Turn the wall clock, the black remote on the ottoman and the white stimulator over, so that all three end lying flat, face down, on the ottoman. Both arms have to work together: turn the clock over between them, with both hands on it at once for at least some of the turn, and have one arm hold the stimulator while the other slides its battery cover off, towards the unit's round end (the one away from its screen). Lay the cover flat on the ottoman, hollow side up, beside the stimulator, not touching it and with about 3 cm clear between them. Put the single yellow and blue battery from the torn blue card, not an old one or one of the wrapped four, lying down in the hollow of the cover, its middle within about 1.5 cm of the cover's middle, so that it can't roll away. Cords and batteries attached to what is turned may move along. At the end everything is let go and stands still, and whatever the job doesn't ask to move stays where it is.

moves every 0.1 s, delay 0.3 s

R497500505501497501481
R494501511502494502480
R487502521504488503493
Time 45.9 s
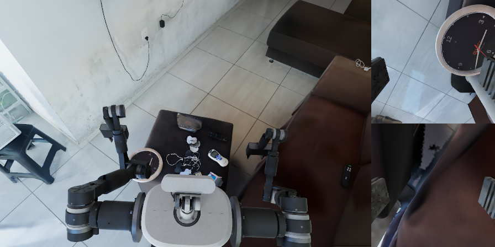C555 R612827412500600498600500495080e618807347 L399796424499600500600501494080e424789374

R480502530507482505500
R473502540509476507500
R467503548510471508500
R464503552510469509500
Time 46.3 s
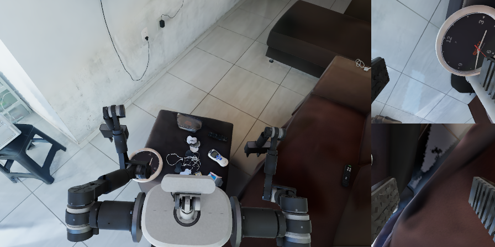C555 R607828421495600503599504513062e618805350 L399796424499600500600501494080e424789374

R463503554511468509500
R463503554511468509500
R463503554511468509500
R464510547510472508500
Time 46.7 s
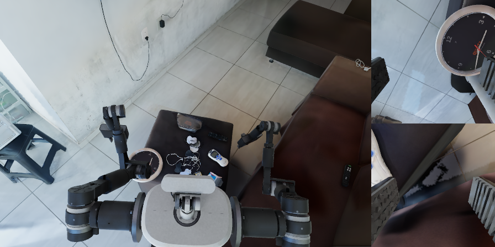C555 R592830443478597513580510559062e616798358 L399796424499600500600501494080e424789374

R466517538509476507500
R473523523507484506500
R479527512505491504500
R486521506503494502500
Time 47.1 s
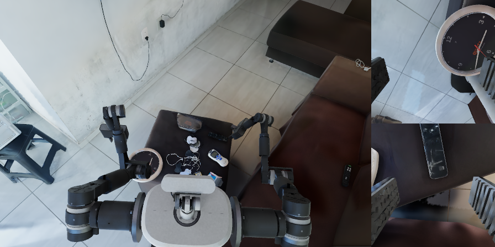C555 R578836463461591515544504590062e613790367 L399796424499600500600501494080e424789374

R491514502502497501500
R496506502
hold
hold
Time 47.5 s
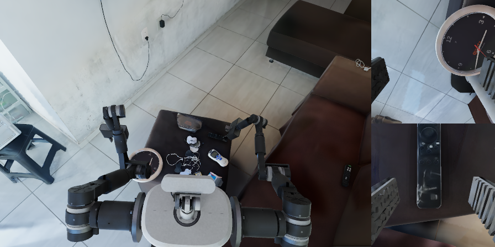C555 R572844467457589516535500594062e610788370 L399796424499600500600501494080e424789374

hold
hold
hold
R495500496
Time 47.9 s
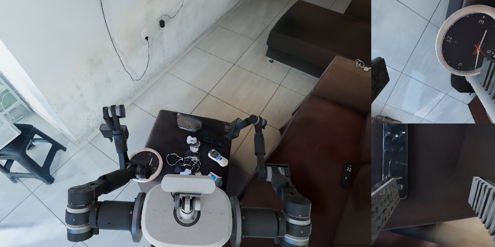C555 R572845467457589516535500594062e610788370 L399796424499600500600501494080e424789374

R491501491
R481503482500499500500
R473505474500498500500
R476512477
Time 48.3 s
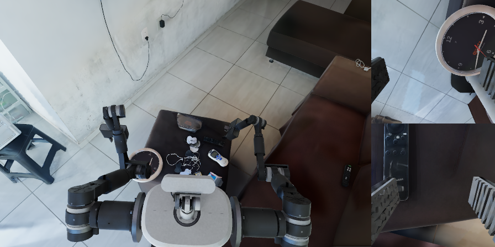C555 R570845466457589517535500594062e609790368 L399796424499600500600501494080e424789374

R482518483500498500500
R487524492
R490528499
R492521500
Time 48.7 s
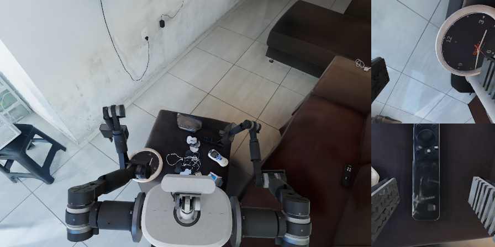C555 R560849457456589515533500594062e606795363 L399796424499600500600501494080e424789374

R493513500
R496506501
R498501500
hold
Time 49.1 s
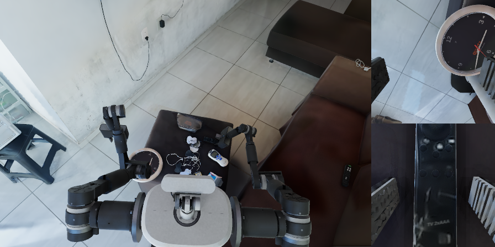C555 R557858458456588515532500595062e603797362 L399796424499600500600501494080e424789374

hold
hold
R500500500500500500460 L503501501500500499480
R500500500500500500460 L505502502501499498480
R500500500500500500460 L511503504502498496493
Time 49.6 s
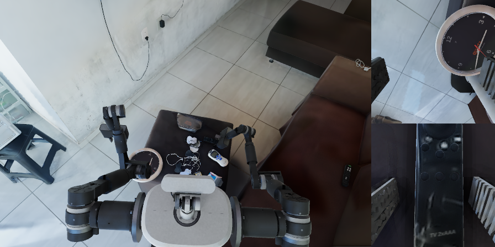C555 R556859457456588515532500595062e602797362 L399796424499600500600501494080e424789374

R500500500500500500467 L518505506502498494500
R502495500500500500467 L526507508503498491500e512501495
R504489499500500500467 L531509510505497489500e513503493
R506479498499502502490 L536511512505496487500
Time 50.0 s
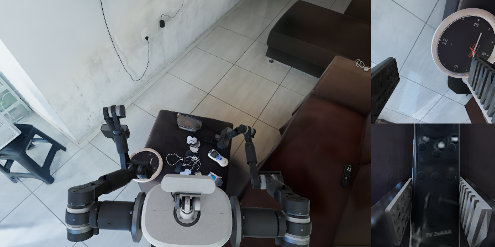C555 R556859457456588515532500595034e603797362 L404798425504600501600496496061e427789373

R508472497499503503490 L542512513505495485500
R501473496497509507490 L546512514506495484500e512511484
R494476493495514512490 L547513513506495483500e499520480
R488477490494518517490 L543515511506495483500
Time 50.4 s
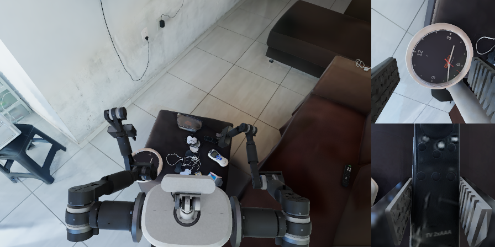C555 R557850456454588515534502594034e603798360 L419802431523597510597476501061e434790369

R485476488492522521490 L544514510506495482500
R482477486490522522490 L546513508505496480500e496524472
R480477486490522523490 L545513507505496479500e494525469
R473478486488520524490 L543513505505495478500
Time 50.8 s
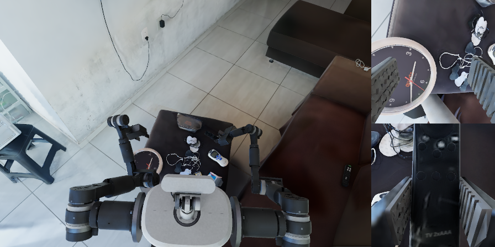C555 R553839453439576523556522580034e599803353 L440806437548585522586449506061e436797360

R468481484486517525490 L545513503504495477500
R461483484485514526490 L545511502504496476500e495522461
R458485484483512527490 L544511501504497475500e493521460
R456484485483511528490e467502474 L541513499503497476500
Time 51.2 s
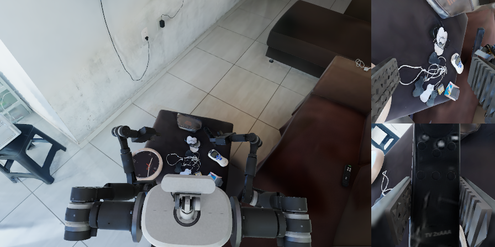C555 R542828448423555533563556554034e586809342 L460809441572561533563422506061e435806346

R456484485483511528490e471502471 L541511499503496476500
R457488483483510526490 L541509500503496476500e496512469
R457487484483510527490 L538510499503497479500e493510475
R463487486485509523490e472497468 L534510502502499485500
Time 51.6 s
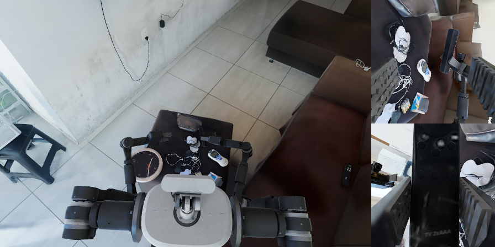C555 R524820443412527539539588527034e570810331 L479811442588526541528404503061e435812332

R469489488488508519490e484500470 L533508506501499489500
R479496490493504512490 L529502510500499493500e495501504
R487498493495502507490 L526502509e490502508
R494498497497501503490e511507493 L521502509
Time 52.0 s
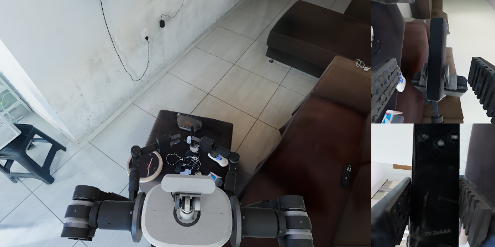C555 R509815439413504549507600504034e557809321 L494814443590502545502400500061e434814325

R498500499e522512496 L518501509
R500504498 L513499507e487502508
L509499504e478506506
Re514506499 L503503500
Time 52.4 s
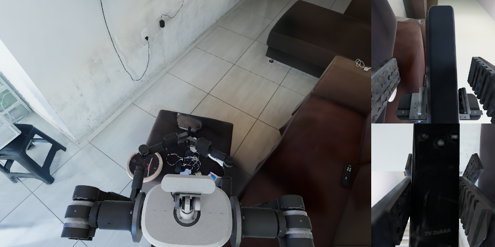C555 R505813438414500550500600500034e557810316 L504815446590500544500400501061e432815328

Re514506499
R500502498
hold
hold
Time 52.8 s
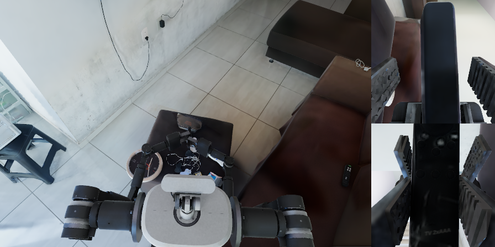C555 R505814437413501550501600499034e561812315 L507814447590500544500400500061e429815330

hold
hold
hold
hold
L500500500500500500460
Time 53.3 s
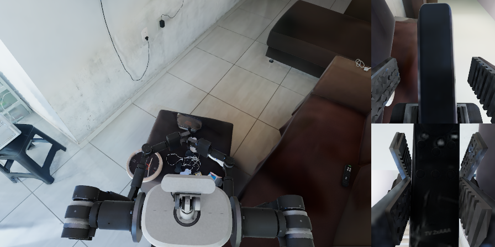C555 R505814437413501550501600499034e562812315 L507814447590500544500400500061e429815330

L500500500500500500460
L500500500500500500460
L500500500500500500467
L500500500500500500467
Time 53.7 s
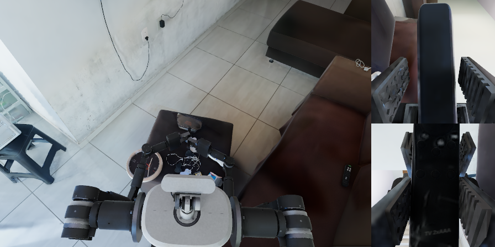C555 R505814437413501550500600499034e562812315 L507814447590500544500400500034e429815330

L500500500500500500467
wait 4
R500500500500500500540
R500500500500500500540
R501500500500500500537
R501500500500500500516
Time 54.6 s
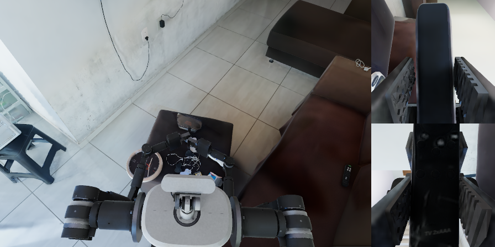C555 R505814437413501550500600499043e562812315 L507814447590500544500400500034e429815330

hold
hold
hold
hold
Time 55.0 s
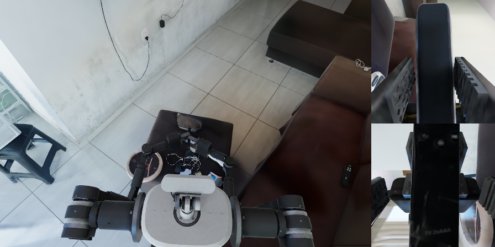C555 R505814437413501550500600499080e564813314 L507814447590500544500400500034e428815330

R504500498
R508500496
R517501491e528512491 L494500497e476506500
R525502487501500499500e538516487 L489500495e466509498
R529509485505498492500 L481506491501501504490
R531510487508497488500 L476506491500501506490
R534513489511496482500 L480510501501501514490e463503508
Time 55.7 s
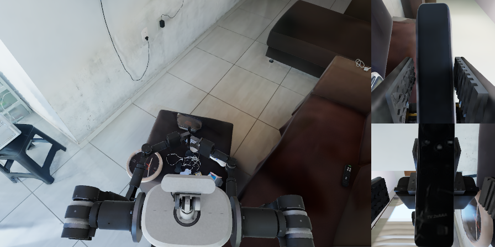C555 R512813434413500550500600500080e571816312 L505813447590499544499400500034e422817331

R536516490514495478500e549509501 L485515509502501521490e461498520
R538516490516494476500e551507502 L484518514504503528490
R540517490516494474500 L483520518504504532490
R540516490516494475500 L484517521504503533490
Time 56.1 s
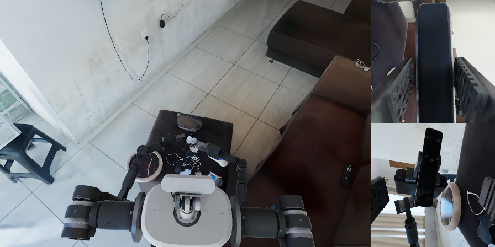C555 R525819428413515546525596516080e587820309 L496819447589517543519402499034e411817334

R540516490516494475500 L484517522504503533490
R540516489516494475500 L485517521504504533490
R540516489516494475500 L485518521504504534490
R540519489515493475500 L485517521504503533490
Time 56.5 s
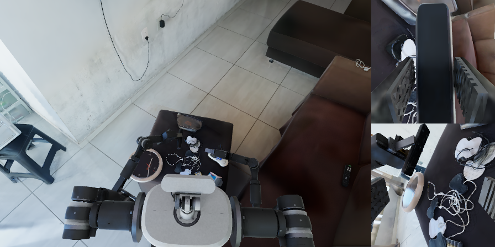C555 R542825424419538545556572540080e607821308 L490829454572556541564424491033e405812348

R540520488515493475500 L485517521504503533490
R538523489514492476500 L487517520503503531490
R536527488511490477500 L488517519502503528490e512473532
R531526490508490481500 L493522516502503520490e508480523
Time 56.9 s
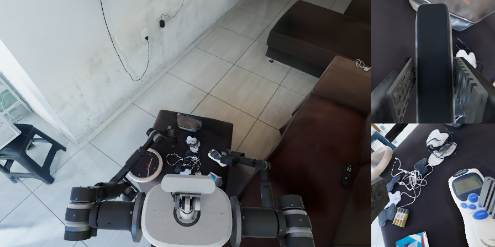C555 R559833419433557548572535559080e623819304 L482839463537582543593467483033e408803363

R524524493506491485500 L495527513502502513490
R516517495503495490500 L497530508500500506490
R510510496501497494500 L500530504
R504505498501498497500 L500521501
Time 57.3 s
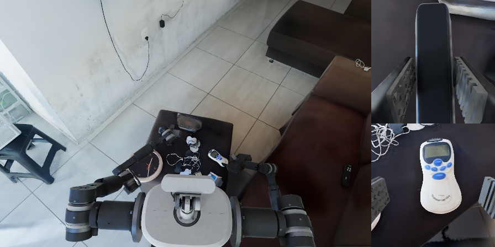C555 R571843414445568548568504573080e635816300 L478849471511588546598498479033e412796372

L500513500
L500506500e495497504
L500502499e494497504
hold
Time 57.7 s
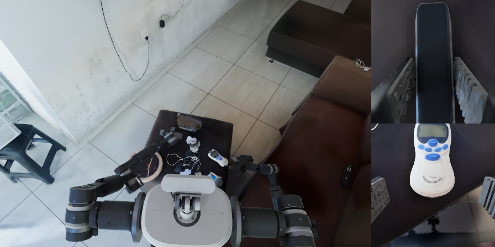C555 R573846413447571547567500575080e638815300 L478858472511588546598499479033e414795373

hold
hold
hold
R498503502 L499500500500500500520
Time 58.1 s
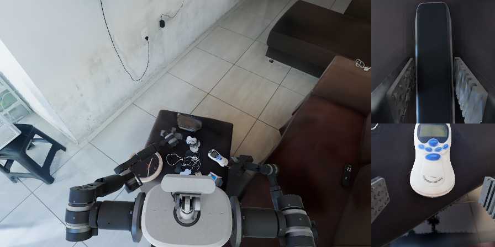C555 R573846413447571547566500575080e638815300 L479858471511588546598499479033e414794374

R496506503 L500500500500500500520
R490514506 L499495498500500500513
R485521509 L499490495
R484518510 L498479490
R486515509 L498468487e486502500
R490510507 L498465487e487500501
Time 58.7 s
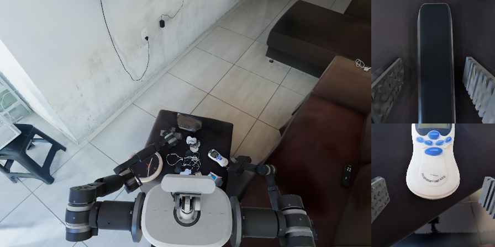C555 R570853415448571547566500575080e635816301 L479855471511588546598499479052e412795374

R492507505e498500506 L497464489
R496503503e502499505 L499474493
L500484496
L499493498
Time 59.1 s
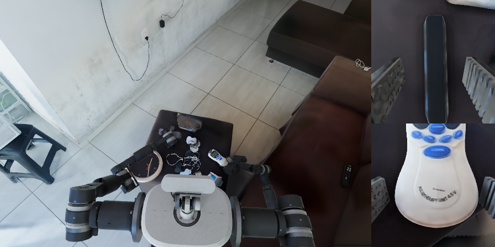C555 R566858418447571547566500575080e631818303 L477842465510589545598499479052e409795374

hold
hold
hold
hold
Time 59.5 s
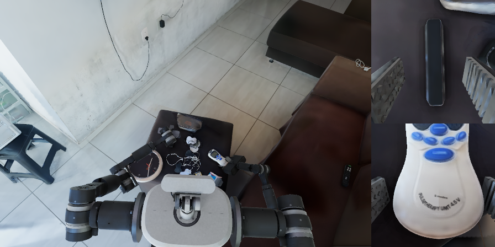C555 R566858419447571547566500575080e631817304 L477838463511588545598499479052e408795374

R500500500500499500460 L500499499501502500528
R500500500500499500460 L499498499502503500528
R500500500500500500460 L497496498502506499512
R500500500500500500460 L497494496503510498500
R500495500500500500460 L495492495505513498500
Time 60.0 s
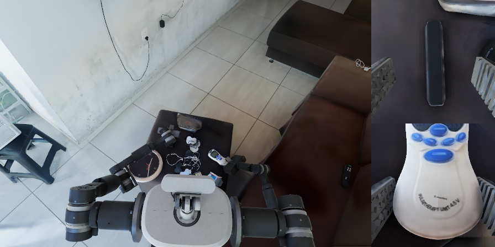C555 R566858419447571546566500575060e631817304 L477837464512588547597499477080e405795373

R500489500500500500460 L493490493507516497500
R499477501499500501490 L491488492508520496500e463509484
R498468502498501503490 L489487491509522497500e460506484
R491467505493503509490 L488485490510524496500
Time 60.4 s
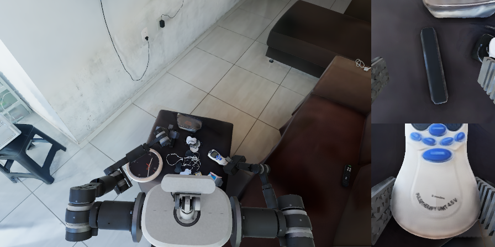C555 R565856418447571546566500575060e631817305 L476832462525583550591498458080e395797371

R484470506487505514490e494498524 L487484489510527495500
R476469509482507519490e484499528 L487484489512526495500
R471467510478508523490 L488484490514525496500
R467463512475510527490 L493487489516523495500
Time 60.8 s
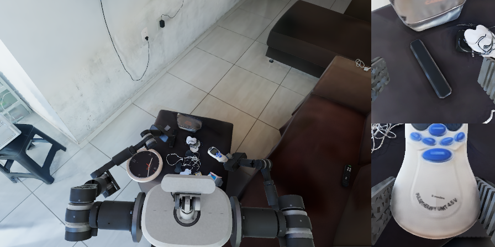C555 R562843419440569540568519571060e630817311 L474826457551573546567500426080e376796367

R464460512472511530490 L497488490517522494500
R463463512470508528490 L501492489518521494500
R463466512468506526490 L504493490520520494500e481489496
R463471511466502522490 L509494489520519493500e494500495
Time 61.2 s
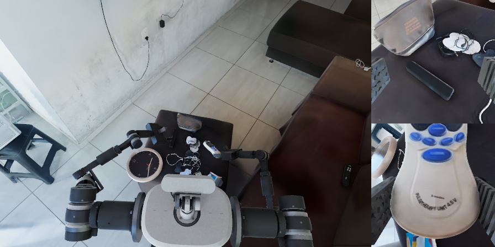C555 R548829423419552527559569543060e619816323 L474819452574555537535515408080e359790365

R464477509464497519490 L513494490521517491500
R464478510463495519490 L513495491520515490500
R463477510463495519490e459479536 L515495490518515490500
R466479509466496517490e461480530 L514495492515512492500
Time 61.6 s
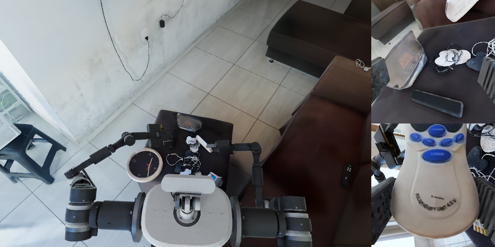C555 R533818427405530508529595495060e604813336 L477815448589535528510544411080e355788364

R467480509468496516490 L512495494513510493500
R474484507475496513490 L509496495510509494500
R479486506481497510490 L508496497508506496500
R487491504487498507490 L505497499506504498500
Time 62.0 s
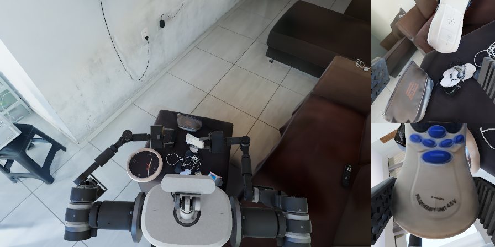C555 R519810430400502493506584446060e591806349 L482813443597518515500565424080e364797360

R492494502492499504490 L504498499503503498500e511505500
R496497501496500502490 L502499500e508504498
hold
hold
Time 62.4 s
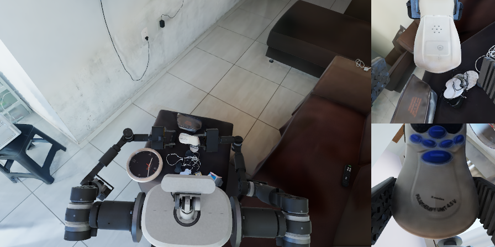C555 R513806432401489491499571429060e585801354 L484813442599512508497570429080e371800360

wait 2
L504500499
L507502498
L516504497499500499500
L523505497
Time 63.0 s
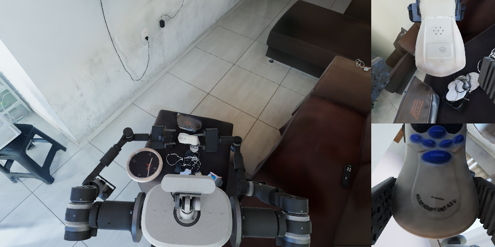C555 R513806432401488491498570429060e584801354 L484812442599512509498571429080e373801360

L525504498
L524503500
L518501501e518505501
L512500501e514504500
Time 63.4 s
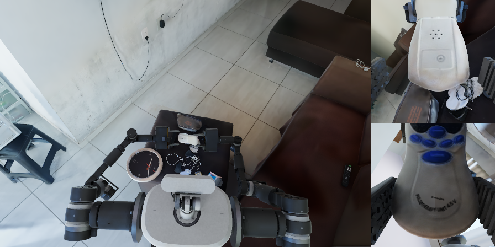C555 R513806432401488491498570429060e584801354 L492814441599511509498571429080e377802360

L506499501
hold
hold
hold
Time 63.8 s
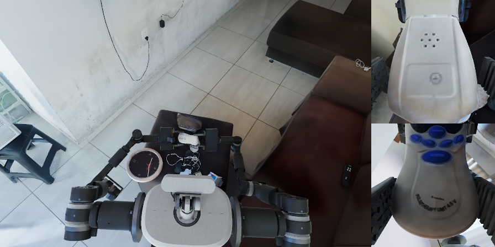C555 R513806432401488491498570429060e584801354 L498815441599511508498570429080e382803361

L500500500500500500460
L500500500500500500460
L500500500500500500460
L500500500500500500460
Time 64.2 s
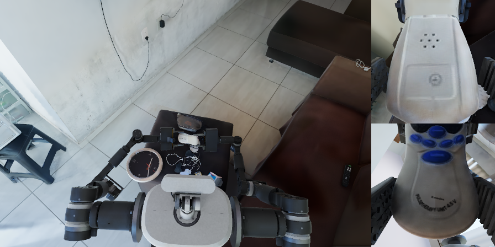C555 R513806432401488491498570429060e584801354 L498815441599511509499570429063e383803361

L500500500500500500460
hold
hold
hold
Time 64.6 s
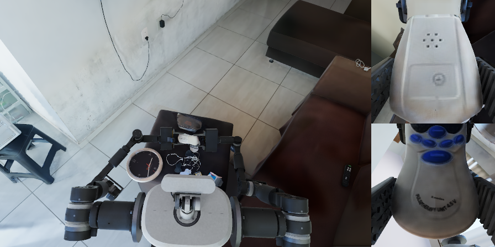C555 R513806432401488491498570429060e584801354 L498815441599511509498570429063e383803361

hold
R500500500500500500521
R500500500500500500521
R500500500500500500514
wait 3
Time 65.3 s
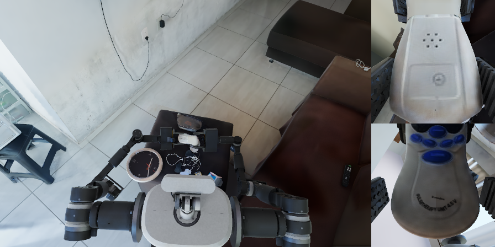C555 R513806432401488491498570429080e584801354 L498815441599511509498570429063e383803361

R500500500500502498500
R500500500500503496500
R499500498500507492500
R498500499500512488500
R497500496501516485500
R497500496500518481500
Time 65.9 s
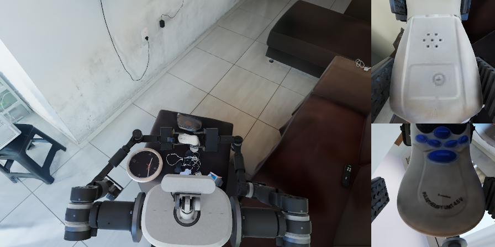C555 R513805434400495498498570429080e583804349 L498815441599511509498570429063e383803361

R496499494501519480500e504518461
R497497495502519481500e505514467
R498498494501515484500
R498496495501513487500
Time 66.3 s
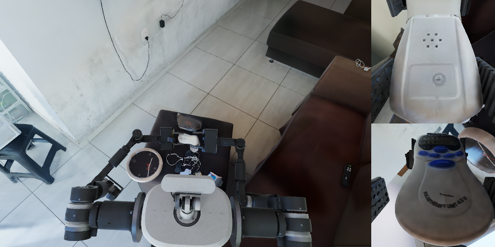C555 R511805434405522524498570428080e582812335 L498815441599511509498570429063e383803361

R498495497501509492500
R498494498501504496500e508502498
R499497499500503498500e511502501
hold
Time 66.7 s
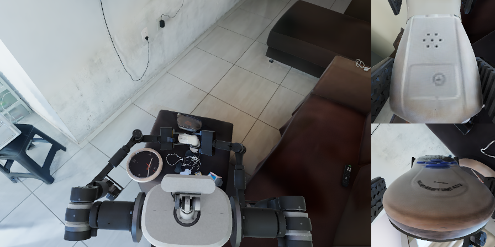C555 R511805433418541541499570429080e582815327 L498815441599511509498570429063e383803361

R501498499
R501497500
R501497500
hold
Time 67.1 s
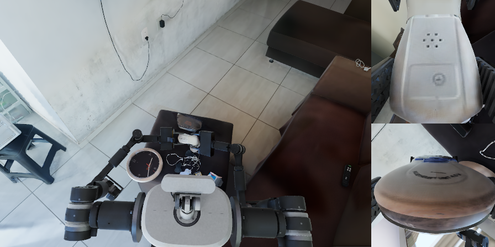C555 R510806432420542542499569428080e583815327 L498815441599511509498570429063e383803361

hold
hold
hold
hold
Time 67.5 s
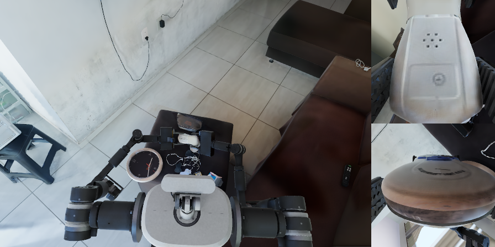C555 R510805432420542543498570428080e583815326 L498815441599511509498570429063e383803361

R498500498
R497500496
R498500497
Re506501501
Re506501502
hold
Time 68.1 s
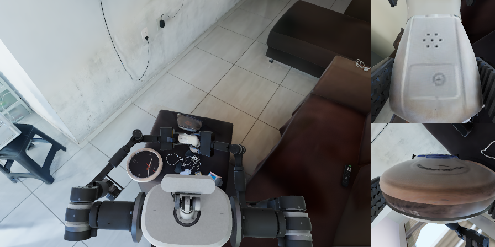C555 R510805431420542543498570428080e583815326 L498815441599511509498570429063e383803361

hold
hold
R501500500500500500460
R500500500500500500460
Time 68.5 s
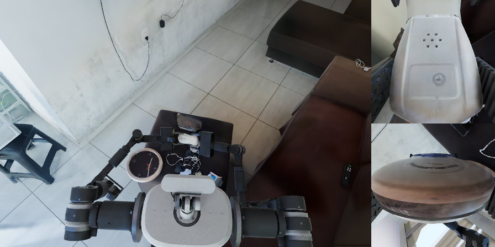C555 R510805431420542543498570428080e584815326 L498815441599511509498570429063e383803361

R500500500500500500460
R500500500500500500460
R500500500500500500460
R500500500500500500460
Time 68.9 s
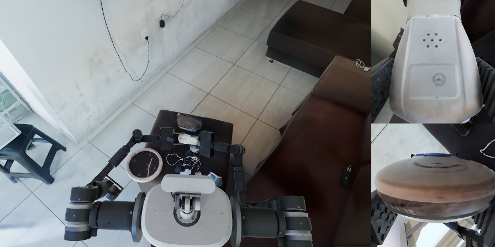C555 R510805431420542543498570428052e584815326 L498815441599511509498571429063e383803361

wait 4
R504498498
R507497497
R509496496
R510495495
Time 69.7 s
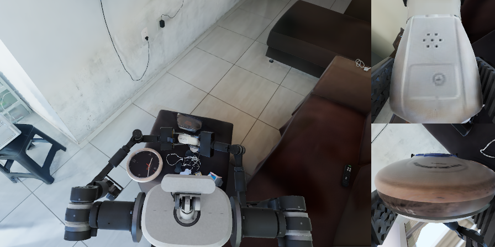C555 R510805431420542543498569428052e585816326 L498815441599511508498570429063e383803361

R514493494e516503500
R518491493e518503500 L497502502
R523489489 L498502502
R527485485
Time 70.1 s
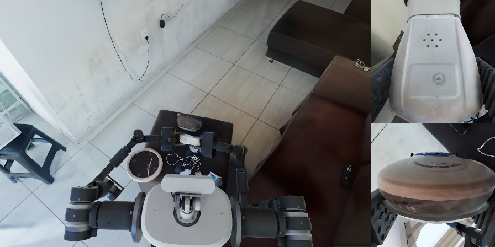C555 R514802428420542543498569428052e588816325 L499814440599510507498570429063e383803361

R522489489
R515493494
R507497497
hold
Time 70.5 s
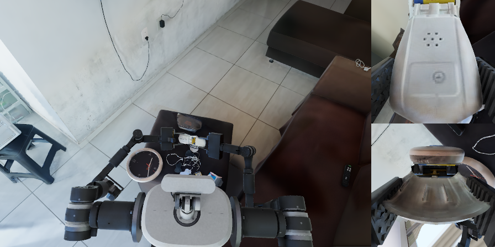C555 R523796423420542543498570429052e594817324 L498815441599511508498570429063e383803361

hold
hold
hold
R501502500503498500490
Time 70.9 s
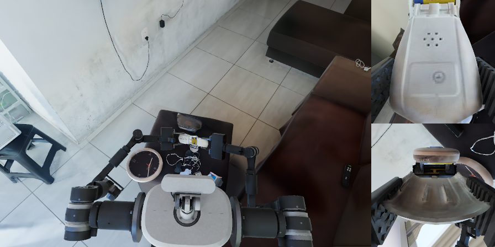C555 R525796422420542543498570429052e597818324 L498815441599511508498570429063e383803361

R503504500505496499490
R507509498509492497490
R510512498515488495490
R515519498520484493490 L501501500498499500490
R518523497524481492490 L503502499497498501490
R522528496529477491490 L507506498494497504490
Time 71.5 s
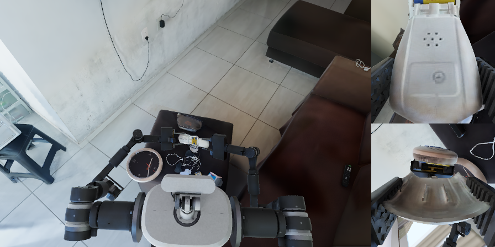C555 R527798421417539539510580442052e604818323 L498815441599511508498570429063e383803361

R524531496533473490490 L509508498490497506490
R526532497535473489490 L513510497487495508490
R526531497536473490490 L516512497485493510490
R523532496535473493490 L520515494482493511490
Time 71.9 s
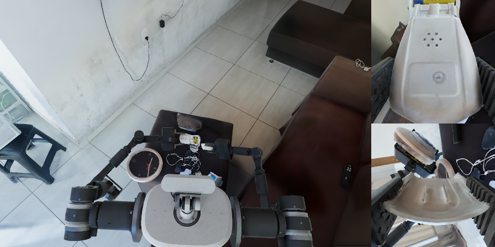C555 R535809418410537524536593493052e619816324 L501818440598517511498562422063e381802362

R521533496534474495490 L524517495480492512490e509488518
R518534496535474499490 L531519495481491513490e527498513
R516534496534474502490 L538519494481490512490
R514534496532475503490 L544520492484491509490
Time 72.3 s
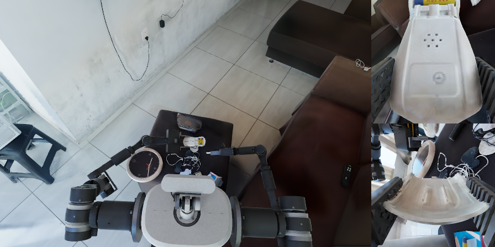C555 R545823416409540507536572559052e629812329 L508826439591540515500536407063e382797368

R513533497531476503490 L546520492487492508490e560512495
R510527498526479503490 L546520491489492507490e564513489
R508522498522482503490 L548518491489491504490
R506521499516488502490 L541519491491494504490
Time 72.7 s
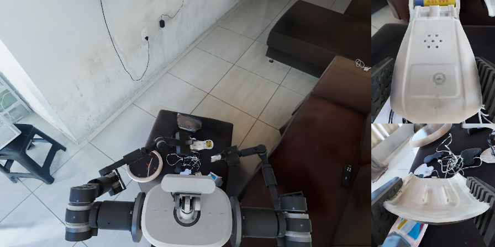C555 R551838413408539490502529596052e631809335 L523836437579559516509515402063e398798370

R504522500511492501490 L534519494493495503490
R502526500506495501490 L521522496496497502490
R500528501 L510525497
R499520500 L504523499e510503494
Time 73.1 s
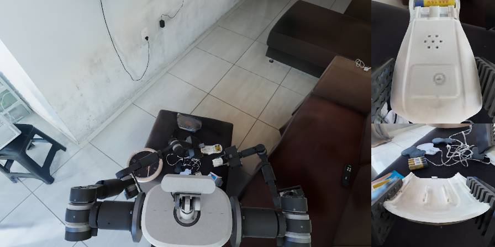C555 R554848412410541482481501598052e630806341 L539846433572567515520502402063e417799367

R498511500 L502518499
R499504500 L502511499
L501507500
L501503500
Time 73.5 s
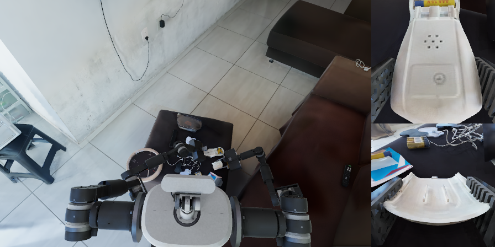C555 R555857412411540481479500598052e627806343 L541855433571568516520502402063e423799366

hold
hold
hold
hold
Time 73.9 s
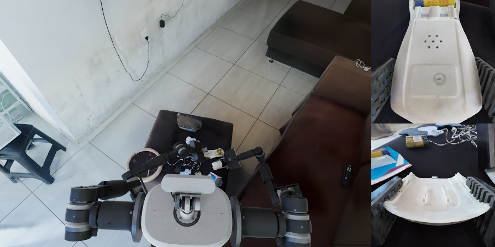C555 R555857412410540481479501598052e627806343 L541857433571568515520501402063e424799365

hold
R500500500500500500519 L500499500500499500516
R500500500500500500519 L500500500500500500516
R500501500500500500513 L500500500499500500509
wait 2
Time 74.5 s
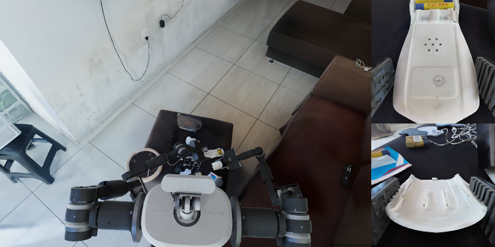C555 R555857412410540481479501598070e627806343 L542857433572568516520501402079e424799365

hold
L497496499
L494491498
R500494500 L486481497
R500489500 L479473496500499499500
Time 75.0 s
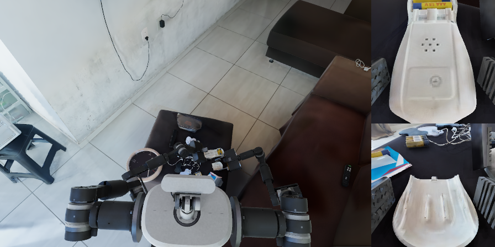C555 R554857412410540481479501598070e627806343 L542856433572568515521500402079e423800365

R499482499499501498500 L463472494495495494500
R500476497499502496500 L448473492490491490500
R498482493497504491500 L438477492489488489500
R496489489495507486500 L435477490488487488500
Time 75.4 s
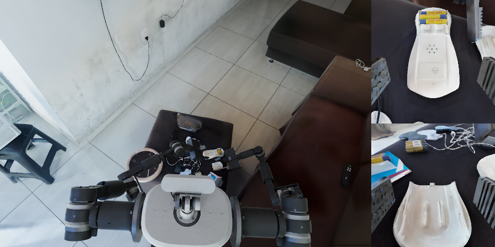C555 R554852412411541481480502598070e628806342 L533844431574565515523496403079e413803362

R493488484493510480500 L433479489487488487500
R492488480491513475500 L433481489486488487500e460515459
R490487476491516471500 L432484488486489488500e463512457
R489487474490519467500 L432486487486489487500
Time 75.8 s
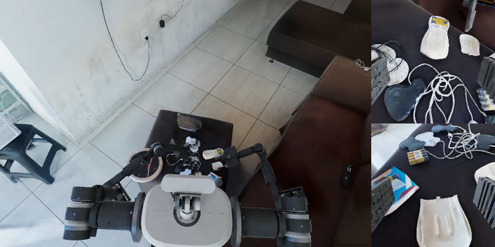C555 R552845408420558486494515599070e633807337 L507833428583554517537472411079e392810351

R486493474493521467500e477500515 L430492487486490488500
R483499476497522469500e463503514 L431497485485492489500
R482503477499521474500 L430500485485493488500
R483505478500520477500 L430502485486493488500e474497462
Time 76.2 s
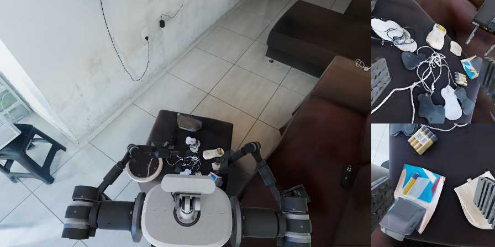C555 R549843398455589494537525590070e631806338 L478826424589541520541445427079e374813335

R486504483500516481500 L429503484485493489500e481497463
R486503486500511485500 L431502484485493488500
R491502491500508490500 L430502486486493488500
R493501494500504495500 L431502485485493488500
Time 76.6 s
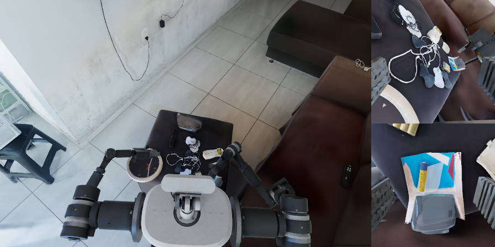C555 R544845389490599500569507572070e616807343 L449824418594528520535423446079e360811321

R497501497500502498500e499496506 L432506484485493488500e490495477
Re505496506 L433509484485494488500e495496482
R502500502 L441521483484495487500
L449532482484495487500
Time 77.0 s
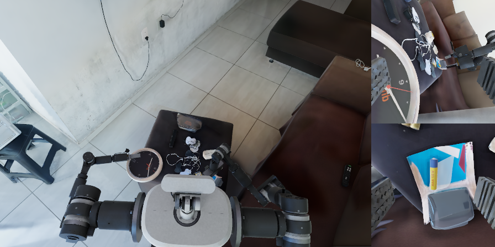C555 R541846386500600499576500565070e608807345 L419825412596516523523408468079e352809311

L461540483486496489500
L471546485488498490500
L489540494492499493500e512506521
Re505496506 L503533502496499497500e516508522
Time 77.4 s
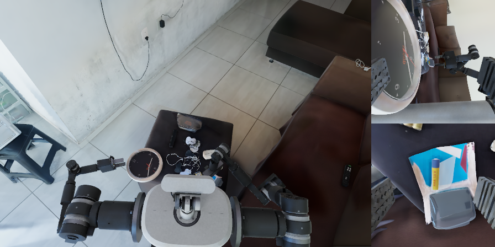C555 R541846386500600500575500566070e609806346 L398838404596504527507401492079e351808308

Re505495507 L508520504
L507512503
L504505502
hold
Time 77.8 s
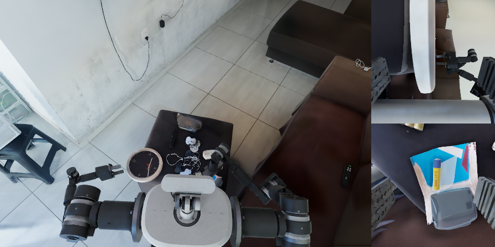C555 R541846386500600500576500565070e610806347 L396852403596501528501400500079e354809314

hold
hold
hold
hold
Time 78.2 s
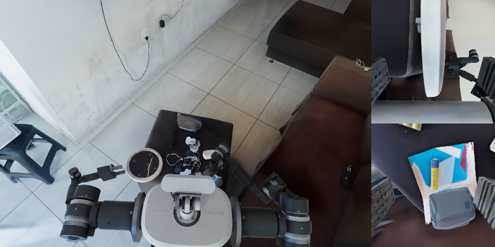C555 R541846386500600500575500566070e610805347 L397853403596500528500400500079e355809315

hold
R500500500500500500460
R500500499500500500460
R500500499500500500471
R500500500500500500489
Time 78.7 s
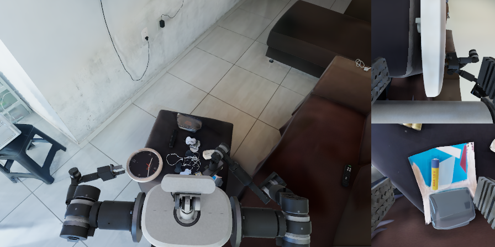C555 R541846386500600500576500566053e611805348 L397853403596500528500400500079e355809315

R500500500500500500495
hold
hold
hold
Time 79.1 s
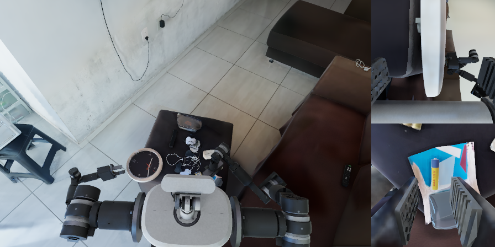C555 R541846386500600500576500565026e611805348 L397853403596500528500400500079e355809315

R500504500
R500509501
R501518501
R501525501
R501522499
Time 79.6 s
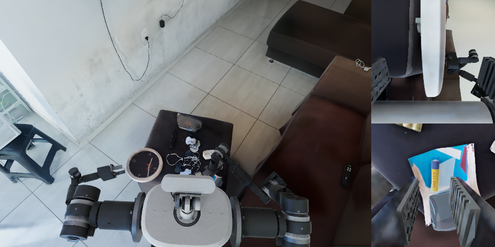C555 R541848387500600500576500565026e611805347 L397853403596500528500400500078e355810315

R501517498
R501513499
R501510499
R500505499
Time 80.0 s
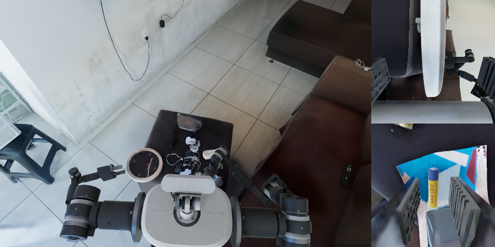C555 R541856388500600500576500565026e612807345 L397853403596500528500400500079e355810315

hold
hold
hold
R500500500500500500475 L500500500500500500462
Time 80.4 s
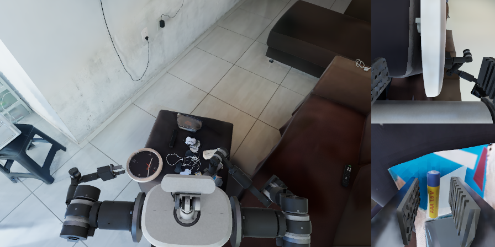C555 R541859387500600500576500565026e612807344 L397853403596500528500400500079e355810315

R500500500500500500475 L500500500500500500462
R500500500500500500491 L500500500500500500479
R500500500500500500492 L500500500500500500495
R500500500500500500492
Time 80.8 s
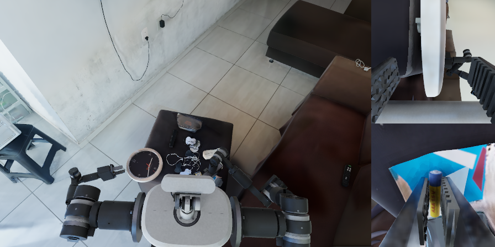C555 R541859387500600500576500565010e612807344 L397853403596500528500400500045e355810315

hold
hold
hold
hold
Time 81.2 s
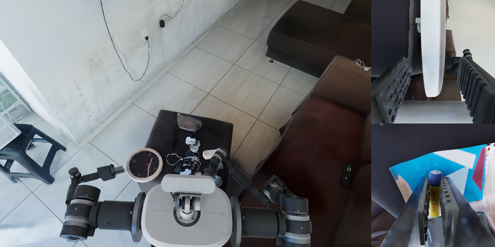C555 R541859387500600500576500565009e612807344 L397853403596500528500400500041e355810315

hold
R500494500
R500489500
R501483503500497500492 L505500502
R502478506500494500492 L510500503
R505485513501487500492 L517500505
R508494519501481500492 L524500507
R512497524501475500492 L520499506
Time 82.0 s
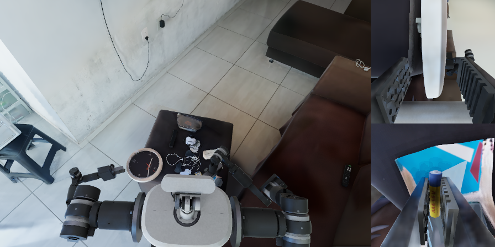C555 R542853387501600499572500569009e613805347 L399853404596500528500400500041e356810315

R514497528501470500492 L514499504
R517497530500469499492 L507500502
R517497531500468499492 L503500500
R515497530501470499492
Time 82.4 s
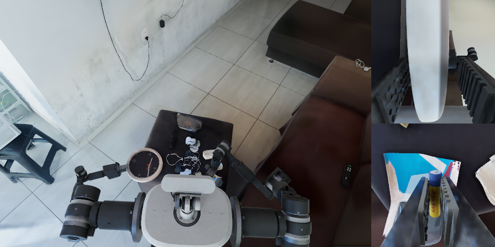C555 R546851396499600500540500592009e618799354 L406853407596500528500400499041e359812315

R515497528501473499492
R512501522501479500492
R509505516501485500492
R505514508500492499492
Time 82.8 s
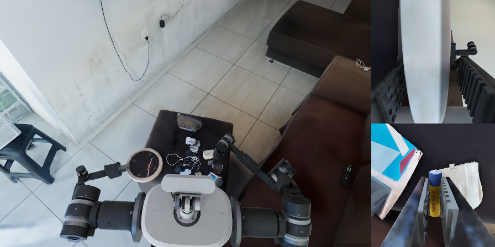C555 R552850407500600499492501600009e624791362 L407853407596500528500400499041e360812315

R502522503
R501518500
R500512498
R500505499
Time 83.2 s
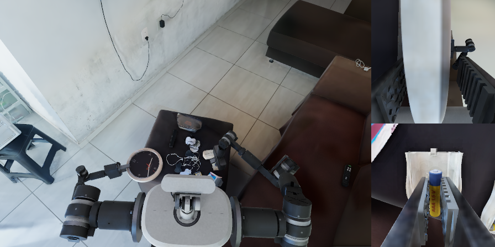C555 R555855412501600501478500598009e626788364 L407853407596500528500400499041e360812315

hold
hold
hold
R500500500500500500514 L500500500500500500460
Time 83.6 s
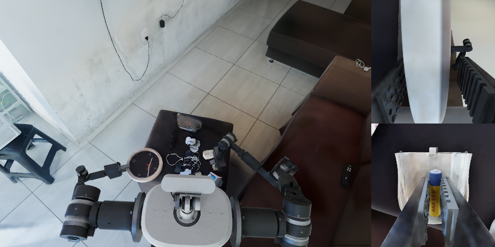C555 R555858412501600500478500598009e625789363 L407853407596500528500400499041e360812315

R500500500500500500513 L500500500500500500460
R500500500500500500505 L500500500500500500475
L500500500500500500475
L500500500500500500475
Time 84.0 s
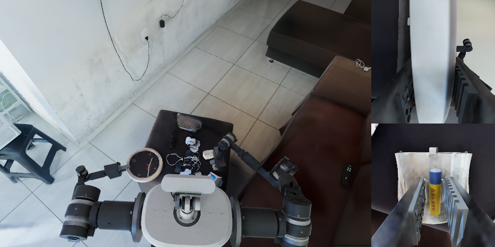C555 R555858412501600500478500598023e625789363 L407853407596500528500400499026e360812315

hold
R500495500
R500490500
R500481501
R499473501
R499478502
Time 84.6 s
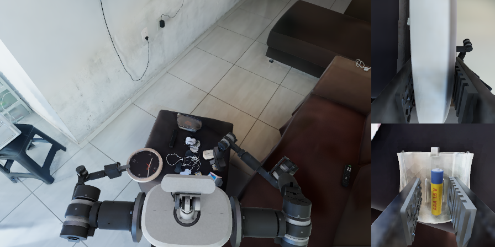C555 R555857411501600499478501598023e625789364 L407853407596500528500400499026e360812315

R500485503
R501492502
R500498501
hold
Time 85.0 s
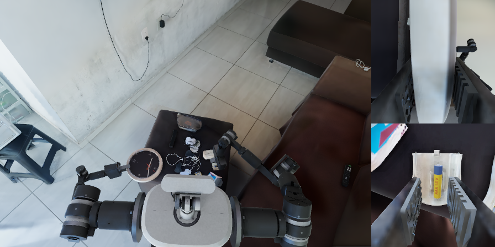C555 R555849411501600499478501597023e626787365 L407853407596500528500400499026e360812315

hold
R499498501499502502533 L500496500
R498496502498504504533 L500493500
R497492504495510508517 L500485500
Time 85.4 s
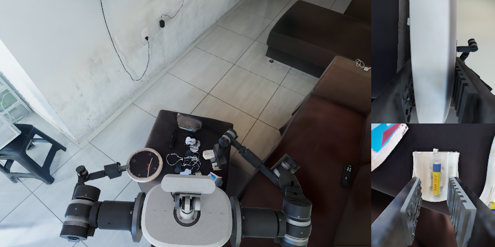C555 R555848411501600500478501597023e626786366 L407853407596500528500400499026e360812315

R496488506493515512500 L500478500
R494483508490520516500 L505472503501502500490
R492479509487524520500 L511467506501503500490
R492476512486528523500 L520467514501505500490
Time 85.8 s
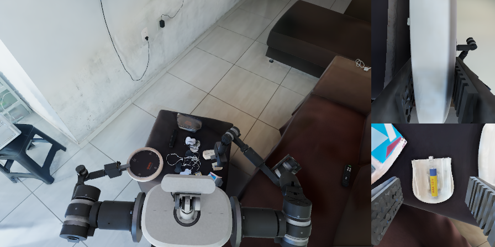C555 R552844413488599494491505599056e628787364 L408847407596500528500400500026e360812313

R492475513485530524500 L528469519501508500490e507501525
R491475513484530524500 L531469523501509500490e510501532
R490475512484530525500 L532468525501508500490
R486477510481528525500e487529469 L532468524501508500490
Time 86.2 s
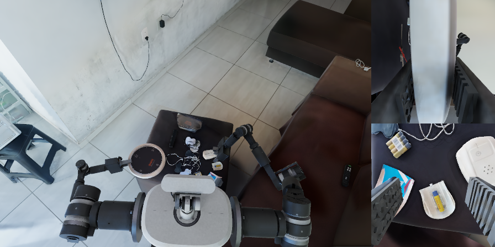C555 R548832418450586488526528593056e630793358 L416835411598501520501400501026e359811316

R482479507478525525500e476529471 L532468524501509500490
R472480504474520526500 L533469524501509500490
R467483501470515526500 L534469524501508499490e516493540
R463483500470512526500 L534474519501506499490e520496532
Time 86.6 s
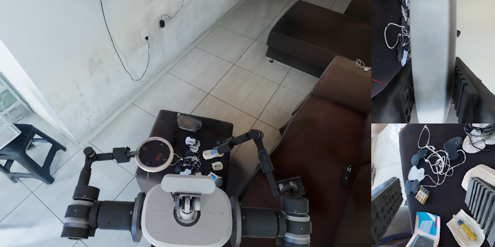C555 R541821423418558497543564563056e625803348 L430822420600501507501400501026e363810330

R463485499472510525500 L536477515501505499490
R467488499476508521500 L531486507501503500490
R471491499481506517500 L526492502
R466493499488504511500 L518496500
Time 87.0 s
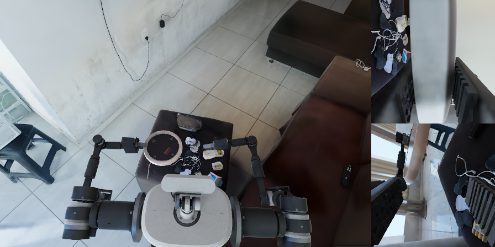C555 R527813424402519499519596521056e610810341 L445812427600500497500400501026e369808342

R460496498493502506500e463500494 L511498500
R460497498496500503500e466497499 L505499500
R462498500
R473498500
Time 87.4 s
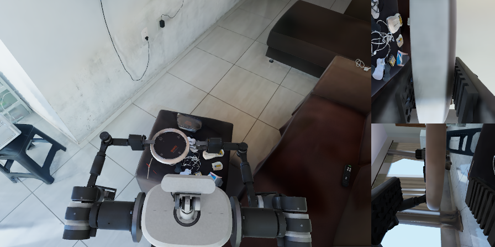C555 R513810425400502503502600501056e596812338 L453809428600501497501400499026e373808345

R482497499
R491499499
R498499500
R500500500
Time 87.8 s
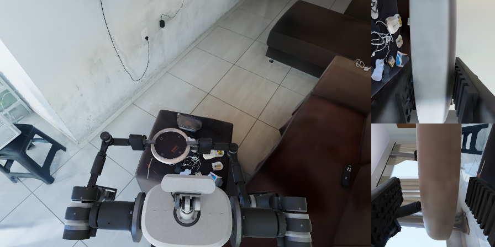C555 R501810425400500504500600499056e587811338 L453809428600501497501400499026e373809345

hold
R500500500500500500460
R500500500500500500460
R500500500500500500462
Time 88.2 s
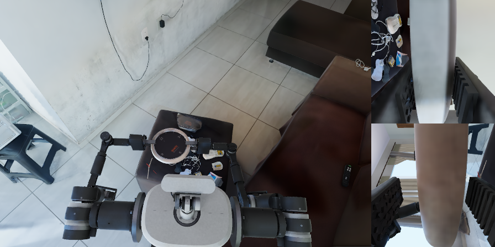C555 R501810425400500503500600499056e587811338 L453809428600501497501400499026e373809345

R500500500500500500475
R500500500500500500475
R500500500500500500475
hold
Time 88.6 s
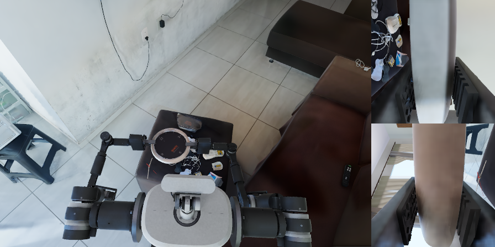C555 R501810425400500503500600500026e587811338 L453809428600500497500400500026e373809345

hold
R500501500497500500490 L500500500497500500490
R500500500494500500490 L500500500494500500490
R500500500487500500490 L500500500487500500490
R500500500481500500490 L500500500481500500490
R500500500474500500490 L500500500474500500490
R499500500468500500490 L500501499468500500490
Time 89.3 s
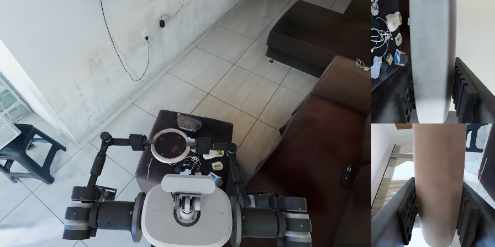C555 R501810425400500503500599488026e586811338 L453809428600500497501401512026e372808345

R499499500464500500490 L499501499463500500490
R500499500460500500490 L499501499459500500490e498499500
R500500500459500500490 L500501499459501500490e499499501
R499499500459501500490 L501499500459500500490
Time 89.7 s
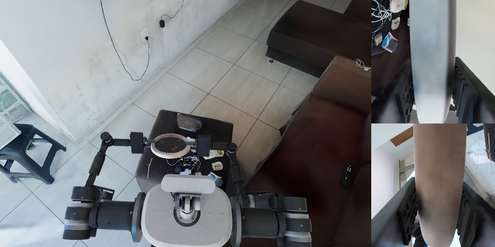C555 R501810425400500503499581442026e585811338 L453810428600500497502419558026e369807345

R499499500459501500490 L499500500459500500490
R500500500459500500490 L499501500459500500490
R500500500459500500490 L500501500459500501490
R499500500460500501490 L500501499459501500490e495497501
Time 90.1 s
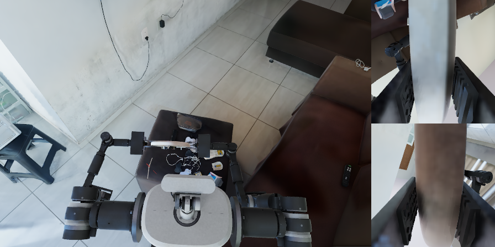C555 R501809425400500504497527404026e584811338 L453810428600500497503472596026e366806346

R499499500460500501490 L499501500459501500490e497498501
R500499500459500500490 L500499501459500500490
R500499500459500500490 L500500500459500501490
R499500500459500500490 L499501499459500501490
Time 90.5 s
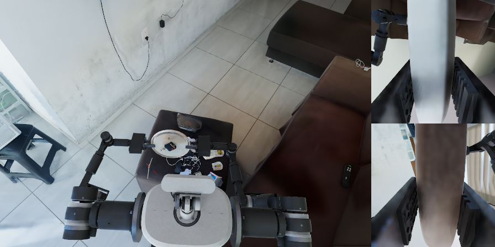C555 R501810426400500504496462408026e582810338 L453810428600500496503538593026e362803347

R499500500463500500490 L499501499463500500490
R499500500466500500490 L499501500466500500490e488491504
R499500500473500500490 L499501500473500501490
R499499500480500500490 L499500500480500501490
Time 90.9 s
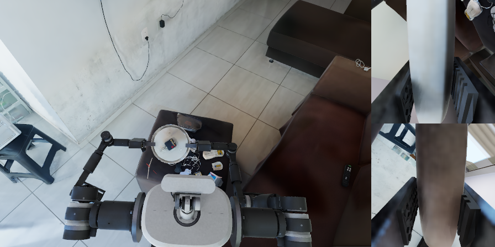C555 R501810426400500504498414448026e580810337 L453810428600500497502586552026e357800348

R500499500487500500490e502501500 L500500500487501500490
R500500499492500500490e503501500 L500501500492501500490e483483510
R499501499496500500490 L500500500496500500490e483484508
L498502499
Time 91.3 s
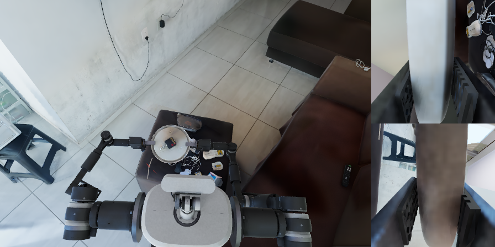C555 R501810426400500504499402479026e578810337 L453810428600500497500598521026e353797350

hold
hold
hold
R500500499500500500540
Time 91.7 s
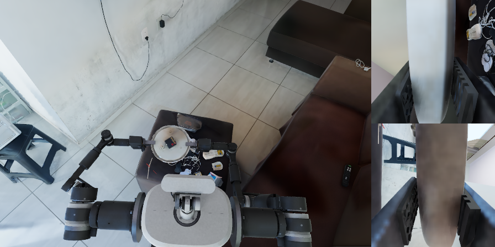C555 R501810426400500504499401483026e579810337 L453809428600500497501599517026e350793352

R500500499500500500540
R500500500500500500535
R500500500500500500514
hold
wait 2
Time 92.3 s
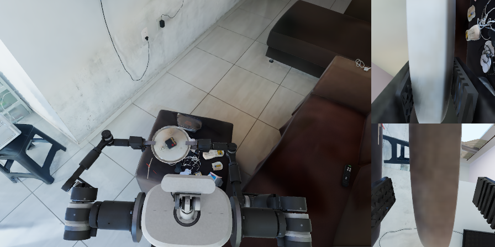C555 R501810426400500504499401483070e579810337 L453810428600500496500599517026e350793352

R505500500
R510500500
R522500501 L494499500e487487505
R532500501 L488499500e481481506
R540502501502500500500 L474505498499499501490
R544502501504500500500 L465507498
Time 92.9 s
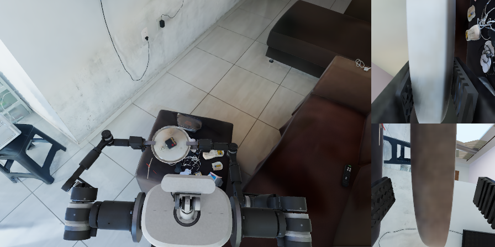C555 R505809425400500503500402483070e582811337 L454809427600498496502599517026e348792353

R547502501505501499500e514503500 L462524492497494500490e478492481
R548502501507501499500e513502501 L463538486495489500490e477497470
R548500502507501500500 L462549479493489501490
R549501502507500499500 L464551478492488500490
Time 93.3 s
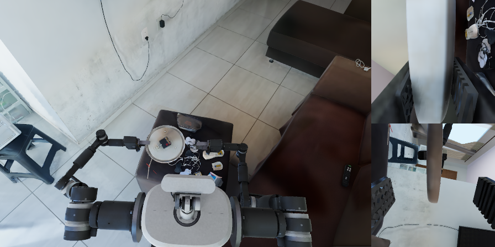C555 R523810424400500503499402478070e590812337 L441811428600498501502599517026e341788349

R544502501507500499500 L465552478492487499490
R538502502506501500500e513500504 L465552477493487499490
R526501501504501500500e505499503 L472550481494490499490
R515499502 L479548485495492499490
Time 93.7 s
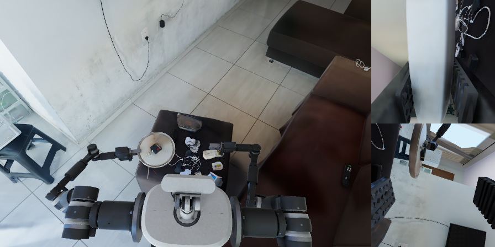C555 R542810423400500503499406467070e597813337 L425832420598499519500600507026e336791336

R507500500 L490538492497496499490
R502500500 L498529498
L501517502
L502510502
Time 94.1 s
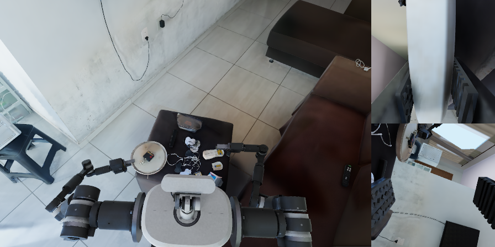C555 R550810423400500504499407464070e600813338 L414853414595501530499600499026e338797327

L501505501
Re495499502
Re495499502
hold
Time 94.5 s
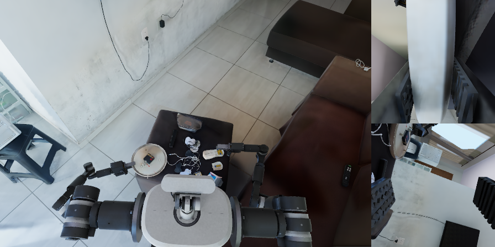C555 R550810423400500504499407464070e600813338 L415857414595500530500600500026e342799330

hold
hold
hold
L500500500500500500525
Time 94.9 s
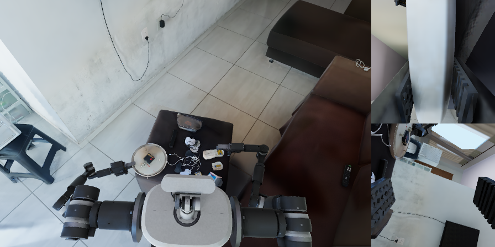C555 R550810423400500504499407464070e600813338 L415857414595500530500600500026e343800330

L500500500500500500525
L500500500500500500516
hold
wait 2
L494500498
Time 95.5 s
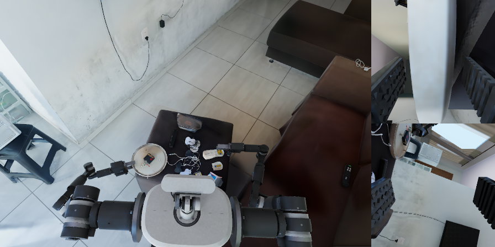C555 R550810423400500504499407464070e599813338 L415857414595500530500600500050e343799330

L489500496
L478501492
L469501489
L470495490
L474489492
L481477493
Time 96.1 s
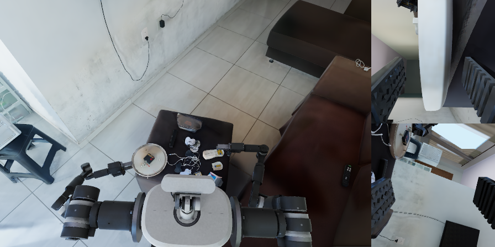C555 R550810423400500504499407464070e599813338 L407857412595499530501600500050e340798329

L487466495
L491474494e486491478
L494485495e494497484
L498493499
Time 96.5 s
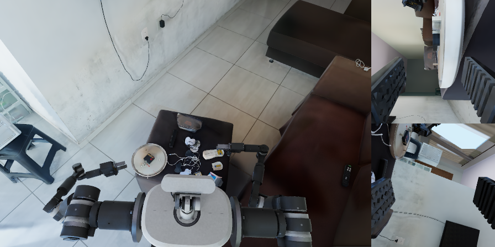C555 R550810423400500504499407464070e599813338 L399847410595499531501600501050e334793324

hold
hold
hold
hold
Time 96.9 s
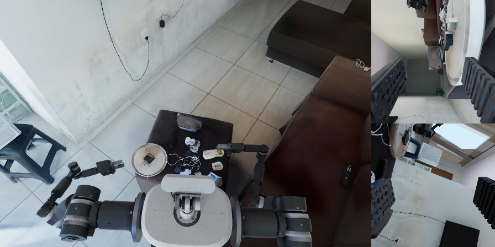C555 R550810423400500504499407464070e599813338 L397843409595499530500600501050e331791320

hold
hold
hold
hold
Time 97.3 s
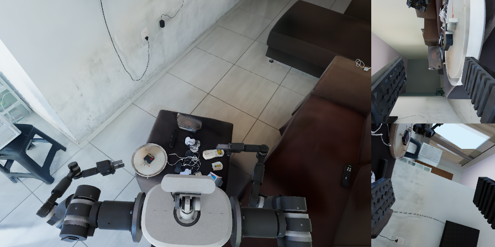C555 R550810423400500504499407464070e599813338 L397843409595500530500600501050e331791320

hold
hold
hold
hold
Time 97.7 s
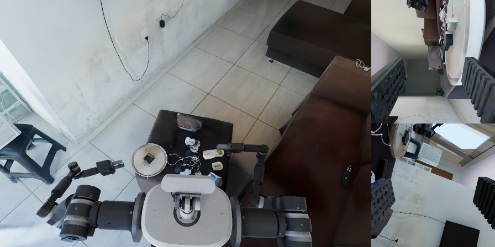C555 R550810423400500504499407464070e599813338 L397843409595500530500600501050e331791320

hold
hold
hold
hold
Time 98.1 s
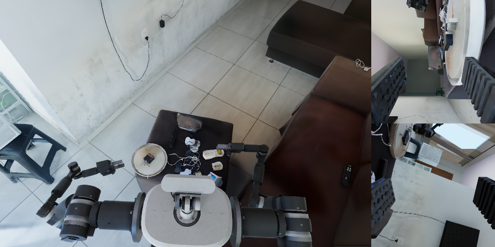C555 R550810423400500504499407464070e599813338 L397843409595500530500600501050e331791320

done
